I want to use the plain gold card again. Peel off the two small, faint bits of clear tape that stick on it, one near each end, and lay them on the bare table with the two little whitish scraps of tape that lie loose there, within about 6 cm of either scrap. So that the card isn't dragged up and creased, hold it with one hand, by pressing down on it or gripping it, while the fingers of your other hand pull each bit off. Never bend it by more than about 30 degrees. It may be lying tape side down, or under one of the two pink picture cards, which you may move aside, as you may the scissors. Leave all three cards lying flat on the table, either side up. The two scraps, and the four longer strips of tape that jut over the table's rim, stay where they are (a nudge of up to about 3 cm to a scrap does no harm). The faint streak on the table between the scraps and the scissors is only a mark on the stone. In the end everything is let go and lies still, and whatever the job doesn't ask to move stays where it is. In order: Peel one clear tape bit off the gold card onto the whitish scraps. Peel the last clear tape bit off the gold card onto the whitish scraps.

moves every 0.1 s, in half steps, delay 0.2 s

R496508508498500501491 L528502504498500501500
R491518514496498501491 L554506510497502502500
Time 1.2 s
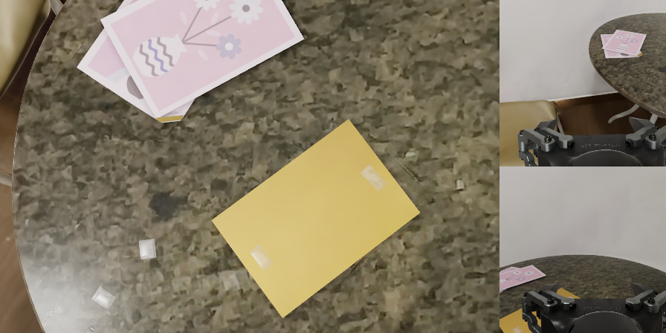C583 R542642228520522595598501479103e501627070 L400653243544561566583500445104e369615103

R487524519496498501482e550506508 L569500514498504501494e467504526
R488524521496498501487e562504507 L561498512500504503494e447490529
R485524523493498500481 L558502505497504502494
R487526522493498500487 L554502505
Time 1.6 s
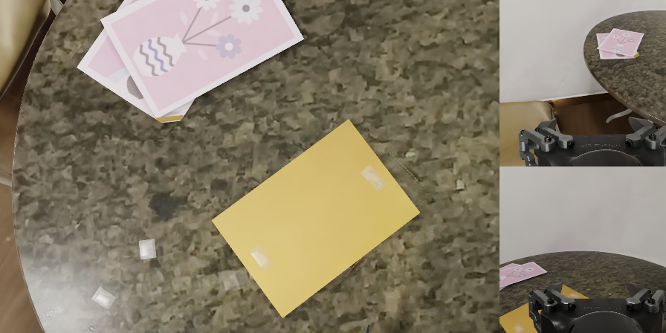C583 R541646231520524595598501480090e505628071 L409654245543563565583501445101e364616107

R487522522496498501481e533510518 L556508501496504505500
R488526521494498502487e537508517 L562508504495504504500e393454598
R485526521494498502481 L572508504495506504493
R487524522496498501487 L577506511498504504493
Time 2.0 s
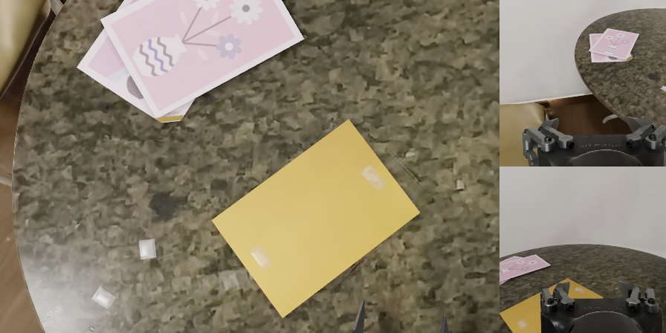C583 R538650235518529594598500481069e512630075 L419655247542565563583501444097e346609120

R487526522496498501481e521512522 L585504512498506504491e452500654
R488526521493498500487e527510523 L591504513497506502495e470508668
R487526519493498500481 L587506518496504505493
R487524522496498501487 L586508516496504505495
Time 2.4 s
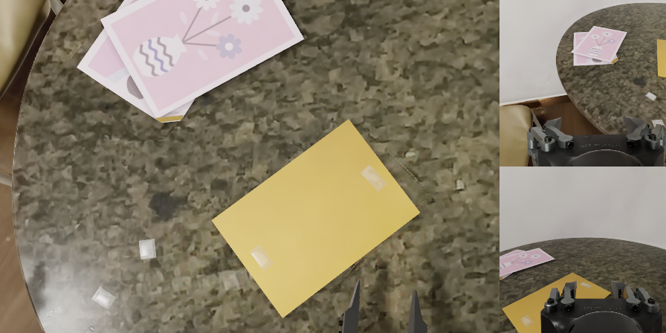C583 R535655239517532593598500482048e515633079 L435657249542568560582501442089e333607147

R487526522494498502481 L589504519498504504493e537530642
R488526521494498502487e522510526 L587506521498504504495e549526635
R488524521496500501481e524508527 L595506525498504504492
R488526521494498499487 L607508524495504504494
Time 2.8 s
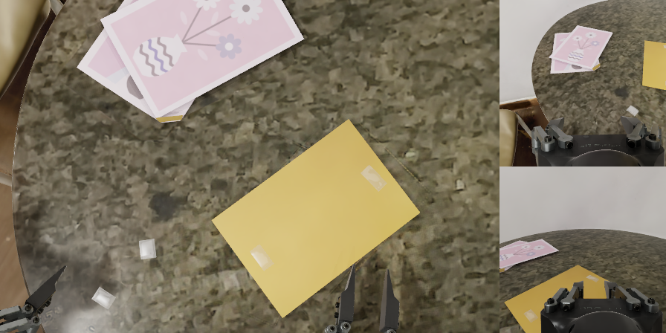C583 R533660243515536592599501483027e517635084 L453659251541572557580501441081e338613177

R485526521494498502486 L614508523491506509491e605516644
R490524520494498502492 L613508529489508513493e614494649
R491524514496500501491e516504518 L620506536489508513490
R494520509e520500510 L623510536488508514493
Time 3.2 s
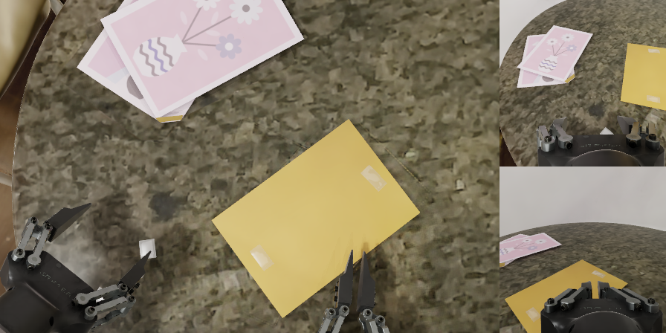C583 R530665247514540591599500484007e521637089 L475661254540577550578501437072e357618202

R497518502 L625512532488508514490e639456612
R498516501 L620510539489506515493
R500510500 L620512539487506517490
R500504500 L622514537486506515493e642408575
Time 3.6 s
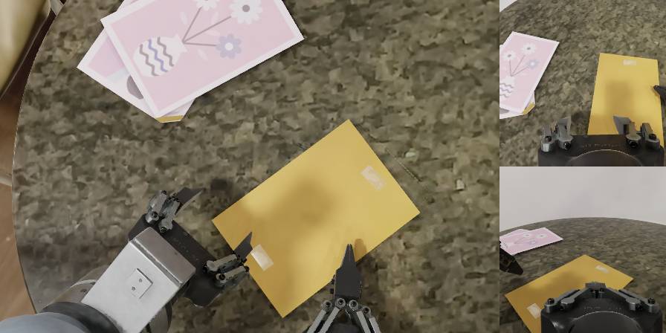C583 R529669249515541590599500484000e523637091 L501663258536585539573501432061e384613226

Re516496501 L613512539488504514490
Re518496501 L605510542491504514493
L584516533491504511492e617388528
L564514537494502509495e599392514
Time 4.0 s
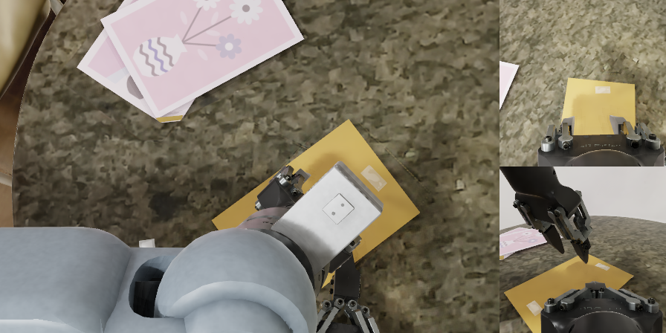C583 R529669249515541590599500484000e524637091 L526666262529592527569500427051e412597239

L531524532498498507500
L512526523
L497522510
L500510500e507486502
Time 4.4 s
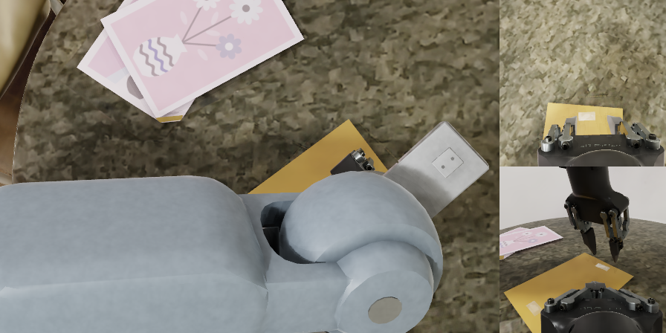C583 R529669249514541590599500484000e524637091 L538670266525594523567500426045e430581242

Le507482502
L502496503
hold
hold
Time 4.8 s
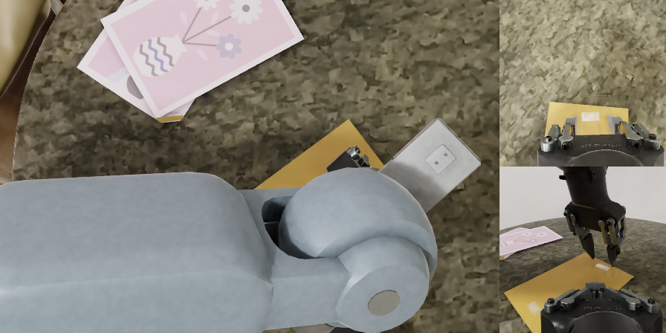C583 R529669249514541590599500484000e525637091 L537672266524594523568500427045e431580242

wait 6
R498502504 L500504503
R498504507 L499506506
R498504507 L498506507e508474504
R498506504 L498510504e510468503
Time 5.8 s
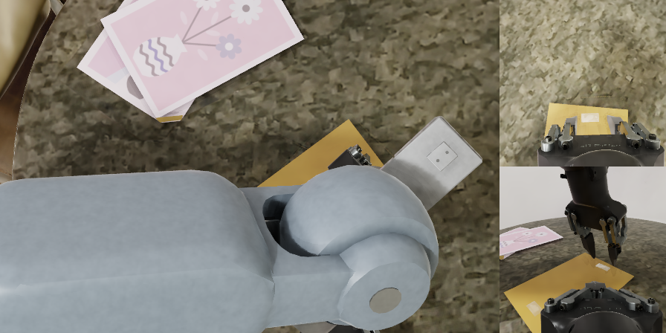C583 R529670249514541590599500484000e525637091 L537672267525594523568500427045e431579242

R498510501 L499506506
R500508500 L498506504
R500508500e510498500 L500508500
R498510501e510498500 L500512500e510484500
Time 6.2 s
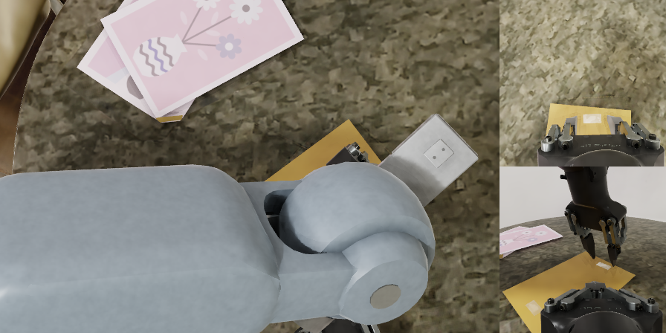C583 R529671250515541590599500484000e525637092 L537673267525594523568500427045e432575242

R500508500 L499512498e510480500
R499508498 L498506504
R500510500 L498510504
R499510498 L500508500
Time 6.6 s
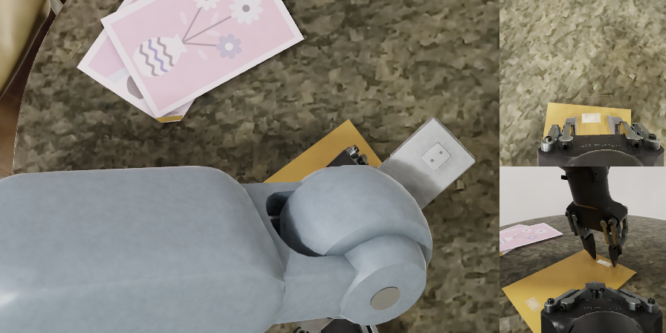C583 R529672250514541590599500484000e526637092 L537675267525594523568500426045e434574242

R500500500 L500500500
R500500500
hold
hold
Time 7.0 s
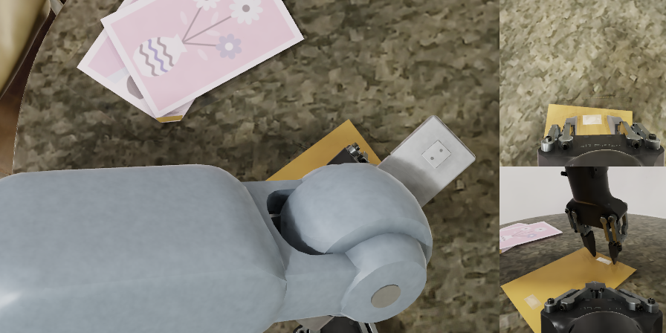C583 R529674250515541590599500484000e526637092 L538675268525594523568500427045e434573242

R500512500 L500502500500500500484
R500522500 L500504500500500500484
R499524498 L502504499500500500481
R498526497 L500502497500500500489
R496524495 L500500497500500500493e504482502
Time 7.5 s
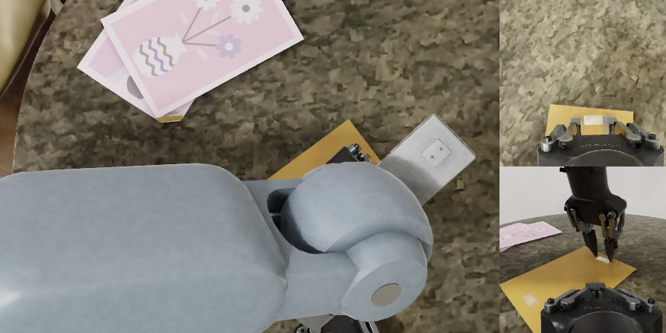C583 R529675250515540591599500484000e526637092 L538675268525594523568500427030e434573242

R498524494 L499496498500500500495e504478502
R497524492 L499486498500502500495
R497524492 L500480497500502500495
R497524492 L500484500500500500505
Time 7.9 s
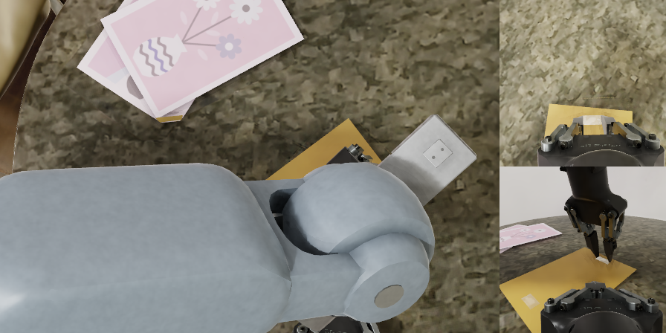C583 R530675251515538591599500484000e526637093 L538675268525594523568500427027e435571242

R497524492 L500486503
R497524492 L498486501
R497524492 L498484501
R496524491 L497486502e497478502
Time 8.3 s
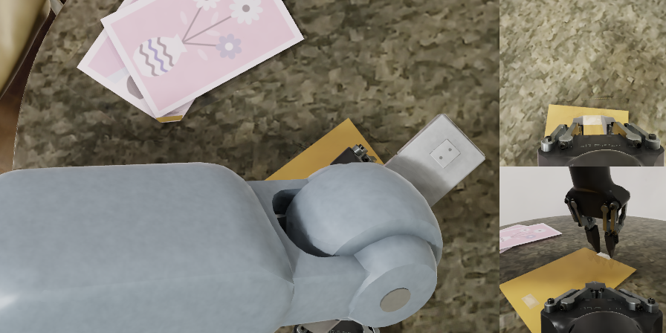C583 R530675251515538591599500484000e526637093 L538672267524594523568500426027e435569242

R496524491 L497488502e500476503
R496524491 L500486503
R496524491 L503490498
R496524491 L502496499
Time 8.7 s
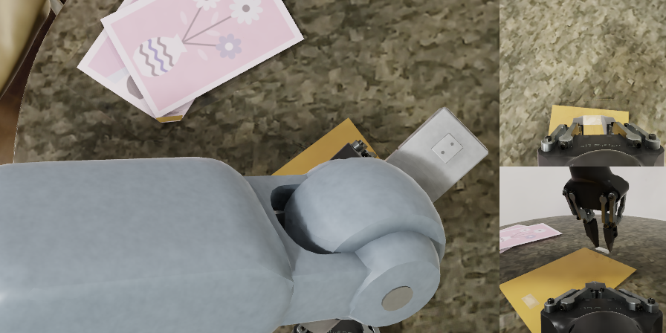C583 R530675251515538591599500484000e526638093 L537669268524594523568500427027e435566243

R496524491
R496524491
R496524491
R496524491
R496524491
R496524491
R496524491
R496524491
R496524491 L472500488
R496524491 L444500474
R496524491 L406504460
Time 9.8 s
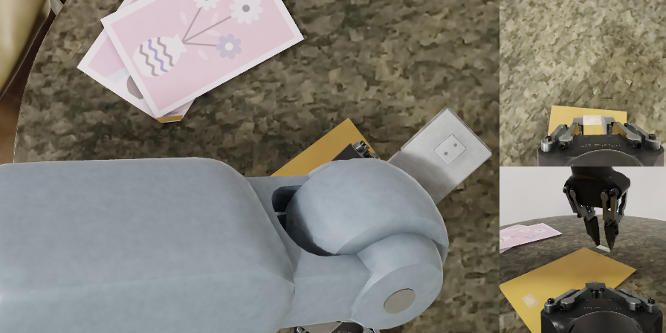C583 R530675251515538591599500484000e526638093 L537668267525594523568500427027e433565243

R496524491 L389506443
R496524491 L376506435
R496524491 L378506431e383504509
R496524491 L379506433e381510500
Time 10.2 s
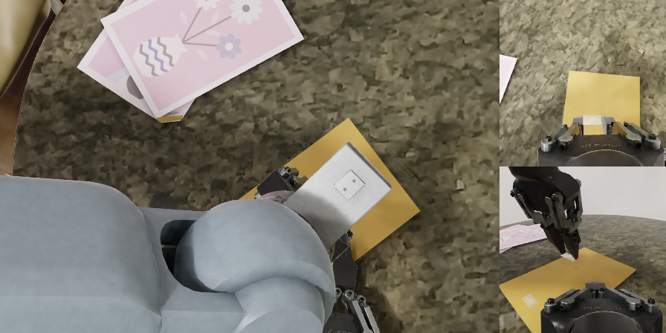C583 R530675251515538591599500484000e526638093 L518669261525594524569500427027e416563247

R496524491 L379508430
R496524491 L384504433
R496524491 L388506438
R496524491 L412508451
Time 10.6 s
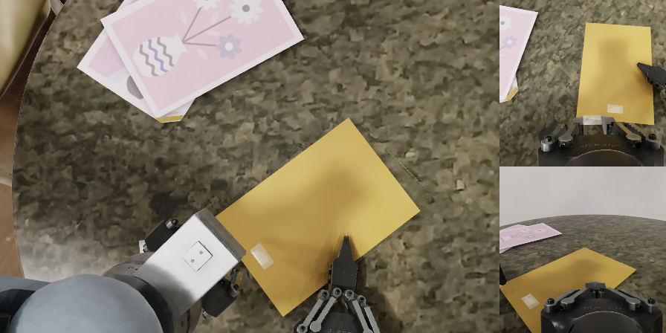C583 R530675251515538591599500484000e526638093 L494669249525594524568500427027e394563247

R496524491 L428516459e427520479
R496524491 L458526476e457530485
R496524491 L479536485
R496524491 L495522494499500498518
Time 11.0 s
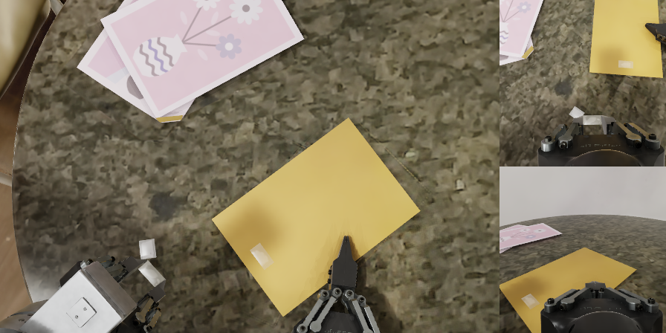C583 R530675251515538591599500484000e526638093 L477671241525594524568501426027e379564244

R496524491 L494514499498498501518
R496524491 L502486503498498501514
R496524491 L508464504498496501500
R496524491 L521462509494476499500
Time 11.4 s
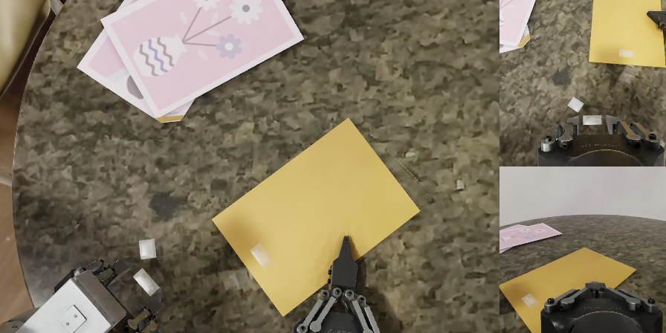C583 R530675251515538591599500484000e526638093 L476674240525594522568500427041e377567243

R496524491 L528480504490456500500
R496524491 L540494510487442502500e558540512
R496524491 L547500513484436502500e567552510
R496524491 L551504515483432500494
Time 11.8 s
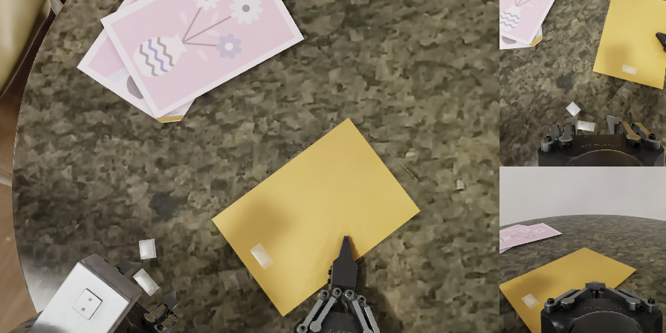C583 R530675251515538591599500484000e526638093 L480669240519596522583496444044e383567244

R496524491 L549504516483430500494
R496524491 L549502516484430502493
R496524491 L549502516482430503500e567556493
R496524491 L551504515481432501495e562562487
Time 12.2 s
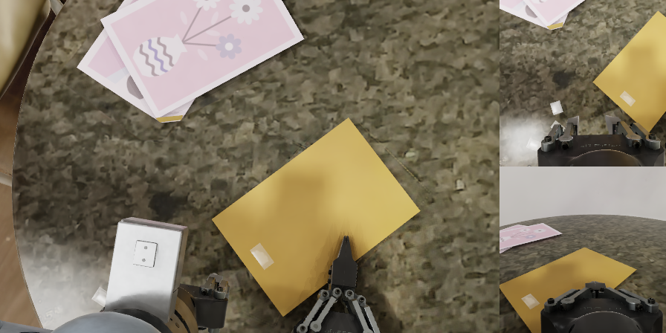C583 R530675251515538591599500484000e526638093 L490669242509598517599493490039e397576246

R496524491 L549508513481430501500
R496524491 L544506513484436502500
R496524491 L541504512484442502500e549542482
R496524491 L527510510487456502500e533540484
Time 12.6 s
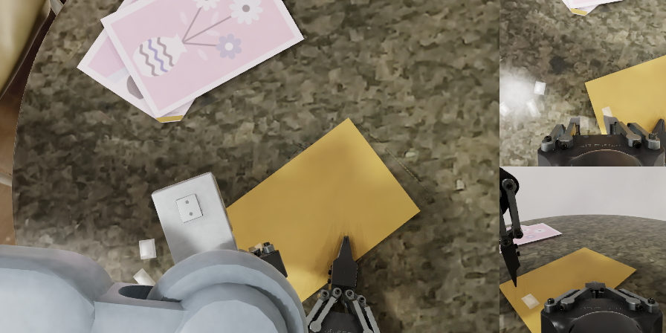C583 R530675251515538591599500484000e526638093 L501668243502600508592495538034e410585244

R496524491 L518516504490466500500
R496524491 L507524502496482501500
R496524491 L506530501498494501500
R496524491 L502522499
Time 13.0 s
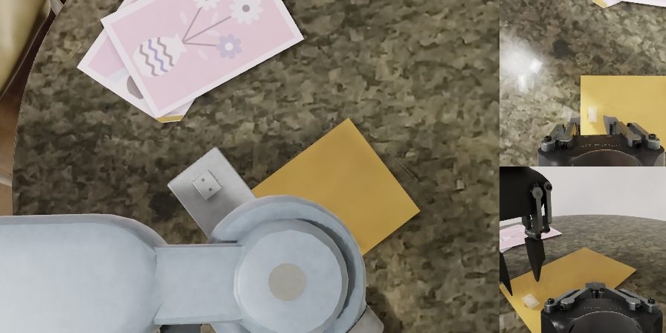C583 R530675251515538591599500484000e526638093 L506670245501600501578499563033e416590242

R496524491 L498512501e501518492
R496524491 L500504503e501514494
R496524491 L499504496
R496524491
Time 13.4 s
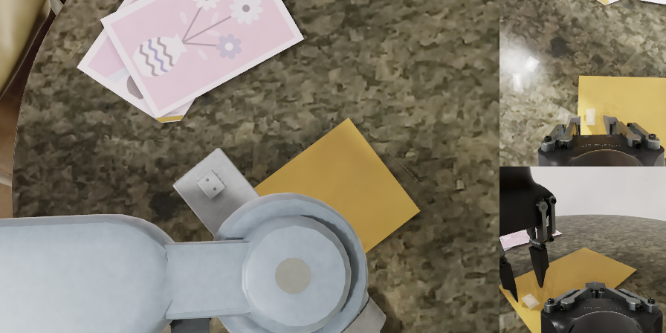C583 R530675251515538591599500484000e526638093 L507673246500600501577499564033e417593241

R496524491
R496524491
R496524491
R496524491 L499504498
R496524491 L500506497
R496524491 L502510499
R496524491 L501512502
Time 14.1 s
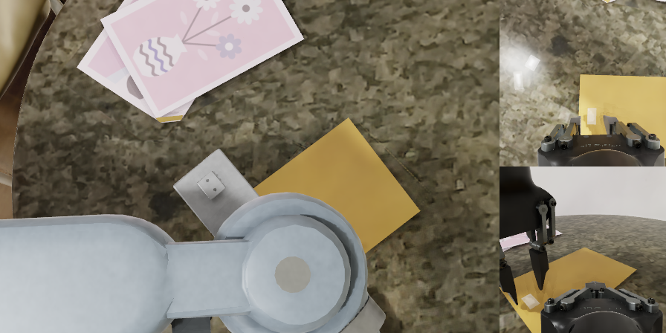C583 R530675251515538591599500484000e526638093 L507673245500600500577500564033e417594240

R496524491 L500510503
R496524491 L500510503
R496524491 L500510503
R496524491 L500510503e500518493
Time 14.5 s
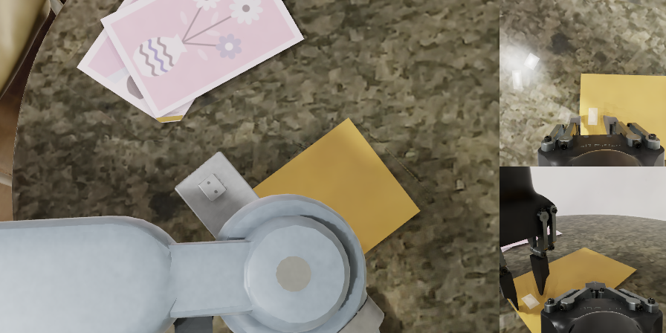C583 R530675251515538591599500484000e526638093 L507675245500600500577500564033e418595240

R496524491 L500500500
R496524491
R496524491
R496524491
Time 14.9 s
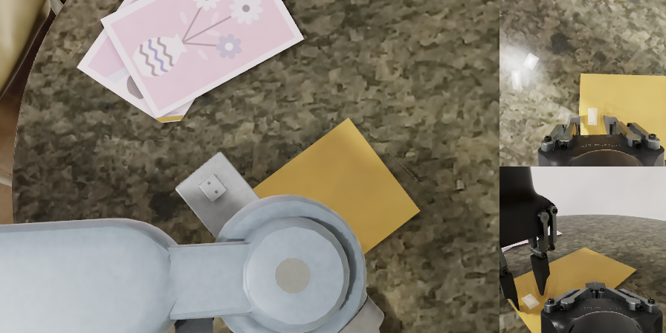C583 R530675251515538591599500484000e526638093 L507675245500600500577500564033e418596239

R496524491 L500502500500500500482
R496524491 L500504500500500500482
R496524491 L500504503500500500481
R496524491 L500502503500500500490
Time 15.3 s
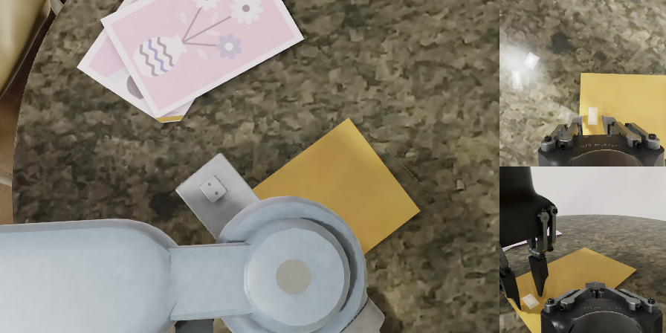C583 R530675251515538591599500484000e526638093 L507675244500600500577500564024e418596239

R496524491 L500498503500500500495
R496524491 L498494501
R496524491 L498486501
R496524491 L498476501
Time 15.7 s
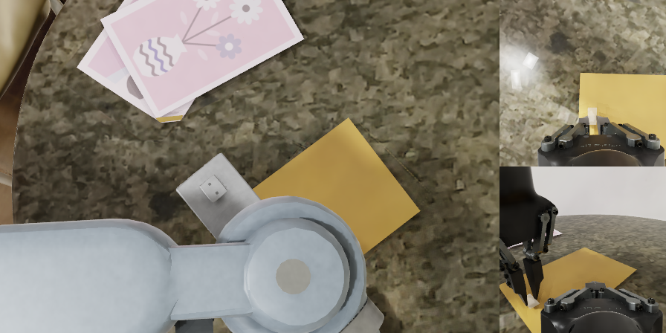C583 R530675251515538591599500484000e526638093 L507675244500600500577500564012e418595240

R496524491 L500466503
R496524491 L500460503
R496524491 L499474506
R496524491 L499490506
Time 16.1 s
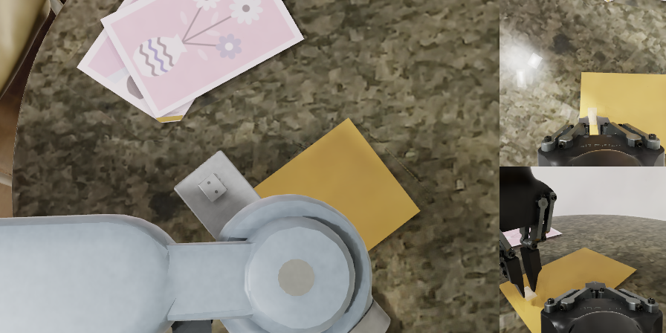C583 R530675251515538591599500484000e526638093 L507671244500600500577500564012e418591241

R496524491
R496524491
R496524491
R496524491
R496524491
R496524491
R500500490494500502514 L470500500
R503476490494500502505 L440502499
R517464493500508500519 L403504496
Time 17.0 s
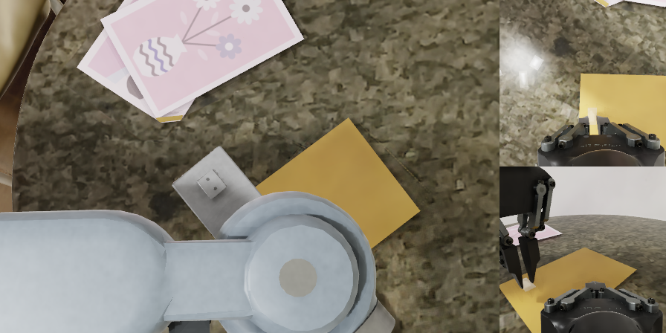C583 R530675251515539591599500484001e526637093 L506668245500600500577500564012e415589242

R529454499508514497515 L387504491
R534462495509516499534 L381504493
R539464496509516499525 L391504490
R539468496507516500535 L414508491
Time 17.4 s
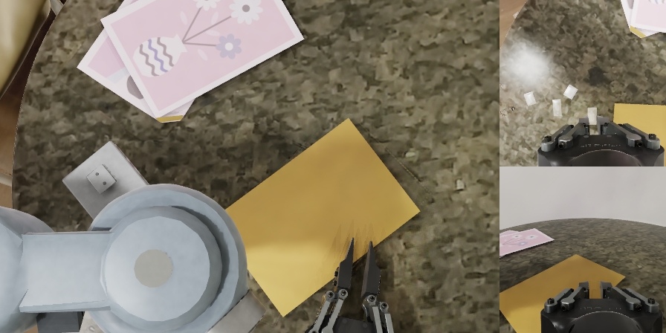C583 R534669250521538590598500478021e524638092 L485669245499600500576501565012e397589242

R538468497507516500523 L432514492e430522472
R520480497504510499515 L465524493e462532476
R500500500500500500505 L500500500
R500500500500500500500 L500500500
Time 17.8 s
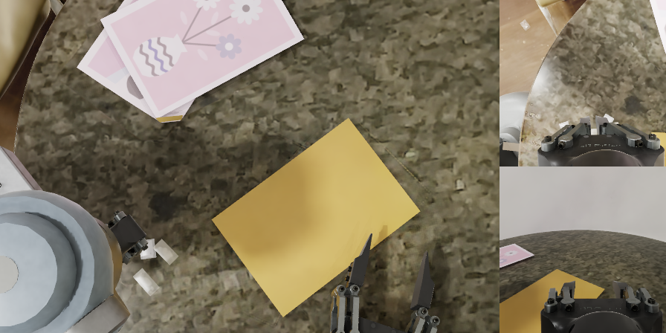C583 R541663249530534589595500468057e521638092 L468672245500600500577500564010e380590239

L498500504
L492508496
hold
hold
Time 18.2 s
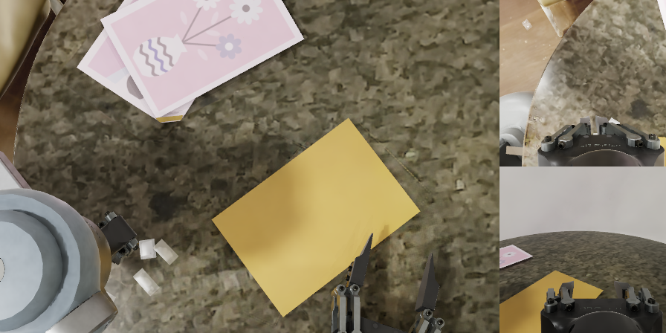C583 R542663249531534589595500467060e521638092 L467672245500600500577500564010e378592237

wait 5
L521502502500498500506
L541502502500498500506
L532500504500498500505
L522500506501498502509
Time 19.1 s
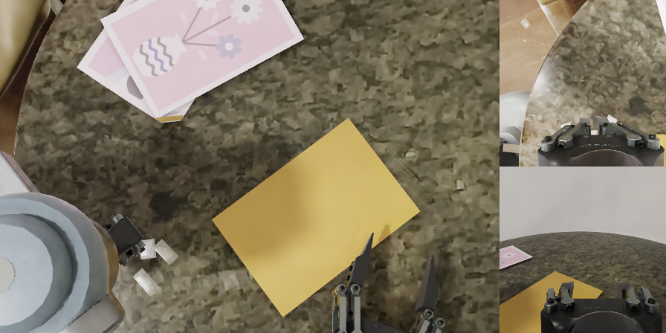C583 R542663249531533589594500467060e521638092 L470673245500600500577500564012e380592238

L524502505500498503508
L528500502498498501505
L520500503
L510500503
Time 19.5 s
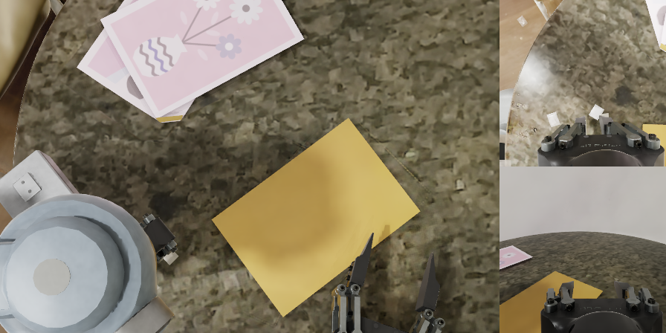C583 R542663249531534589594500467060e521638092 L476673245500600500576500565021e387593239

L508500501500500500505
L510500503500500500506
L514500502
L512500503
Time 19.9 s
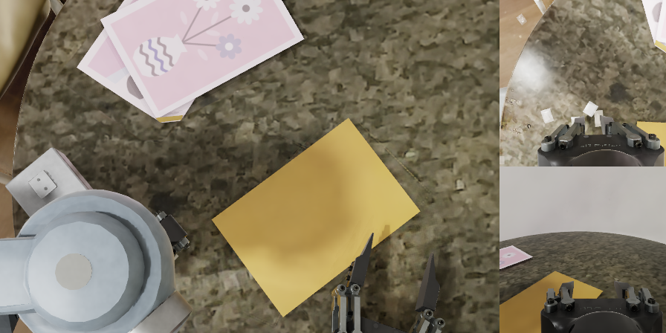C583 R542663249531534589594500467060e521638092 L478673245500600500576500565024e389593240

L512500503
L512498503
L507498502
hold
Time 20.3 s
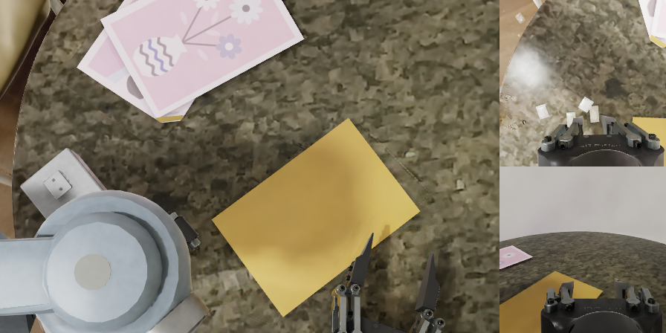C583 R542663249531534589594500467060e521638092 L481673245500600500576500565027e392593240

hold
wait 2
L501502502
L503506500
L503510500
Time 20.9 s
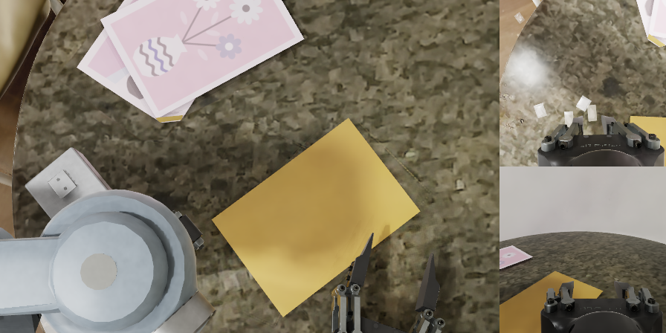C583 R542663249531534589594500467060e521638092 L482673245500600500576500565027e392593240

L502514499
L502512499
L502510499
L502512499e500518493
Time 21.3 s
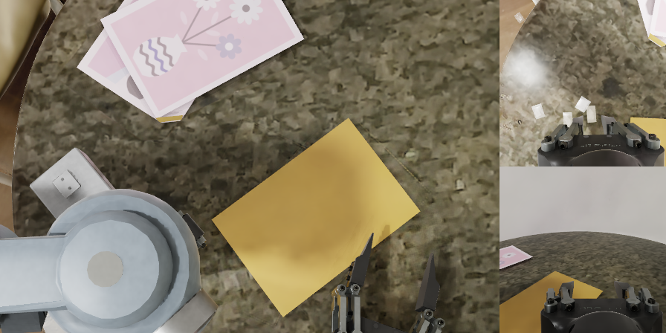C583 R542663249531534589594500467060e521638092 L482675245500600500576500565027e393594240

L500510500e500518493
L500500500
hold
hold
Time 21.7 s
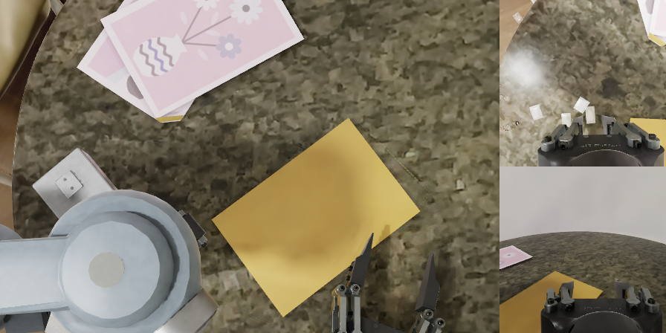C583 R542663249531534589594500467060e521638092 L482676246500600501576500565028e393596239

hold
L500502500500500500488
L500504500500500500488
L500502500500500500485
L502502499500500500491
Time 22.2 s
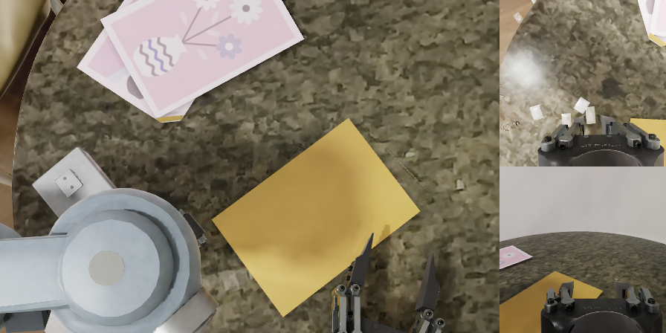C583 R542663249531534589594500467060e521638092 L482676246500600500576500565022e393596239

L502498499500500500495
L502494499
L502486499
L503480500
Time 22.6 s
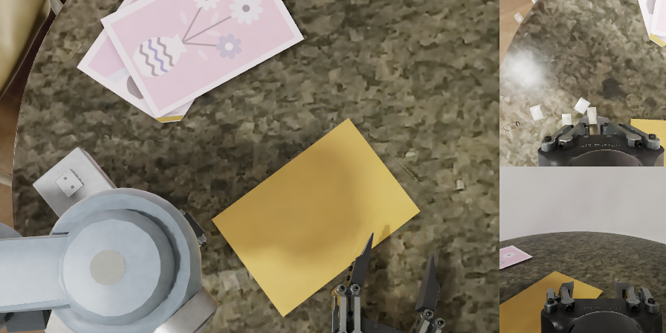C583 R542663249531534589594500467060e521638092 L482676246500600500576500565012e393596239

L501476502
L498476501
L498486501
L498494501
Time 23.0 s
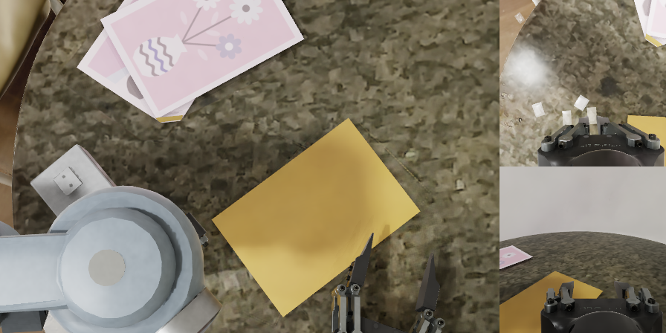C583 R542663249531534589594500467060e521638092 L482672246500600500576500565012e393593241

hold
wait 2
L468498494
L439498488
L430504482
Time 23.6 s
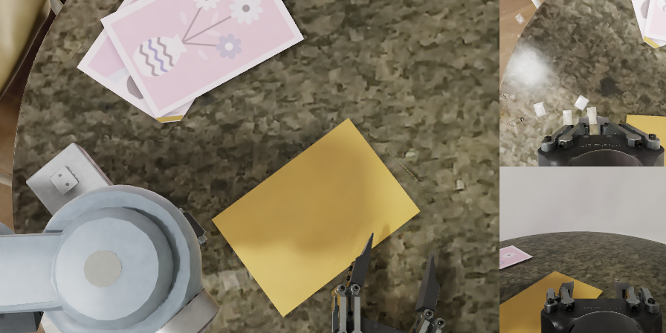C583 R542663249531534589594500467060e521638092 L481671246500600500576500565012e392591241

L440506479
L464516484e457522479
L485526493e479530481
L497520492499502498518
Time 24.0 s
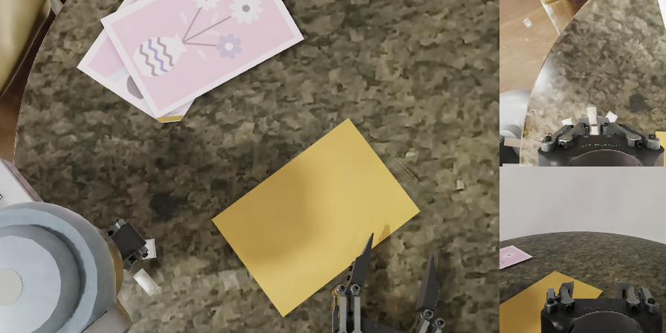C583 R542663249531534589594500467060e521638092 L468672244499600501575500566012e380591238

L500510500499500498518
L498474504504498495514
L497446502508500494500
L481424501518502487519
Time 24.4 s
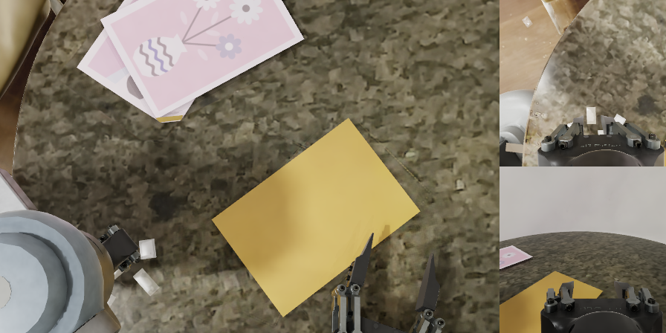C583 R542663249531534589594500467060e521638092 L467675242500600500576500565027e377594236

L468420496526502481519
L461434491523502481525
L472444486520504483516
L484472492511502492510
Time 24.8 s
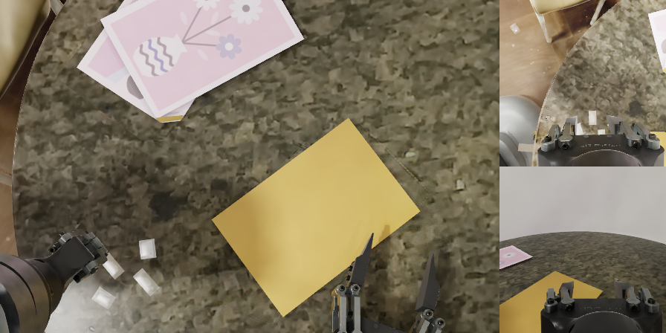C583 R542663249531534589594500467060e521638092 L462662243509599513575484565047e366588233

L498490494
hold
hold
hold
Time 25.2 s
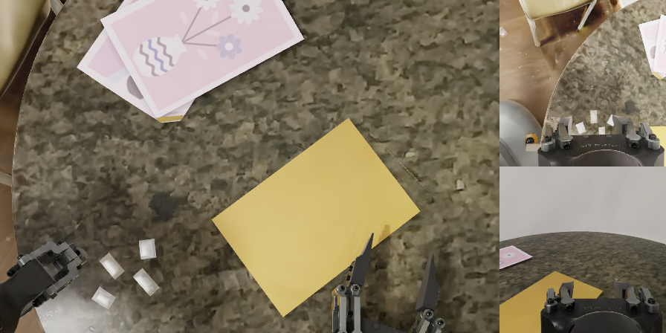C583 R542663249531534589594500467060e521638092 L459657242515597519574477563060e358586229

hold
hold
hold
hold
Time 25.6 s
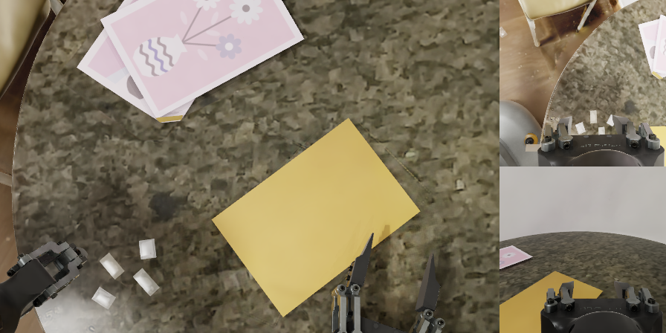C583 R542663249531534589594500467060e521638092 L459657242515597519574476563060e358586229

hold
hold
hold
hold
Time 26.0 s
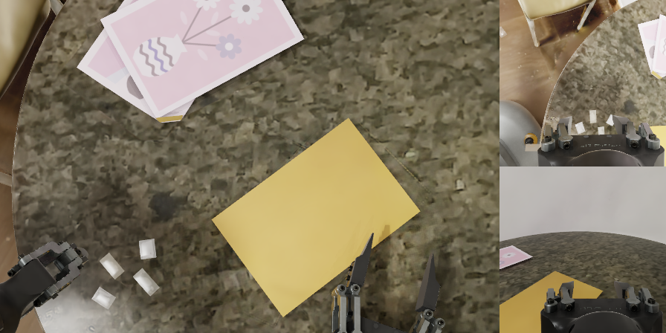C583 R542663249531534589594500467060e521638092 L459656242515597519574476563060e358586229

hold
hold
hold
hold
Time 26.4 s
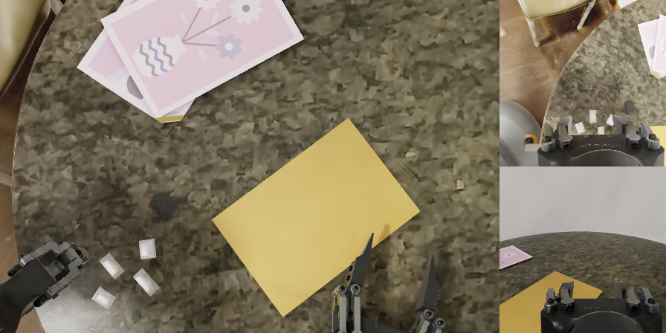C583 R542663249531534589594500467060e521638092 L459656242515597519574476563060e358586229

done
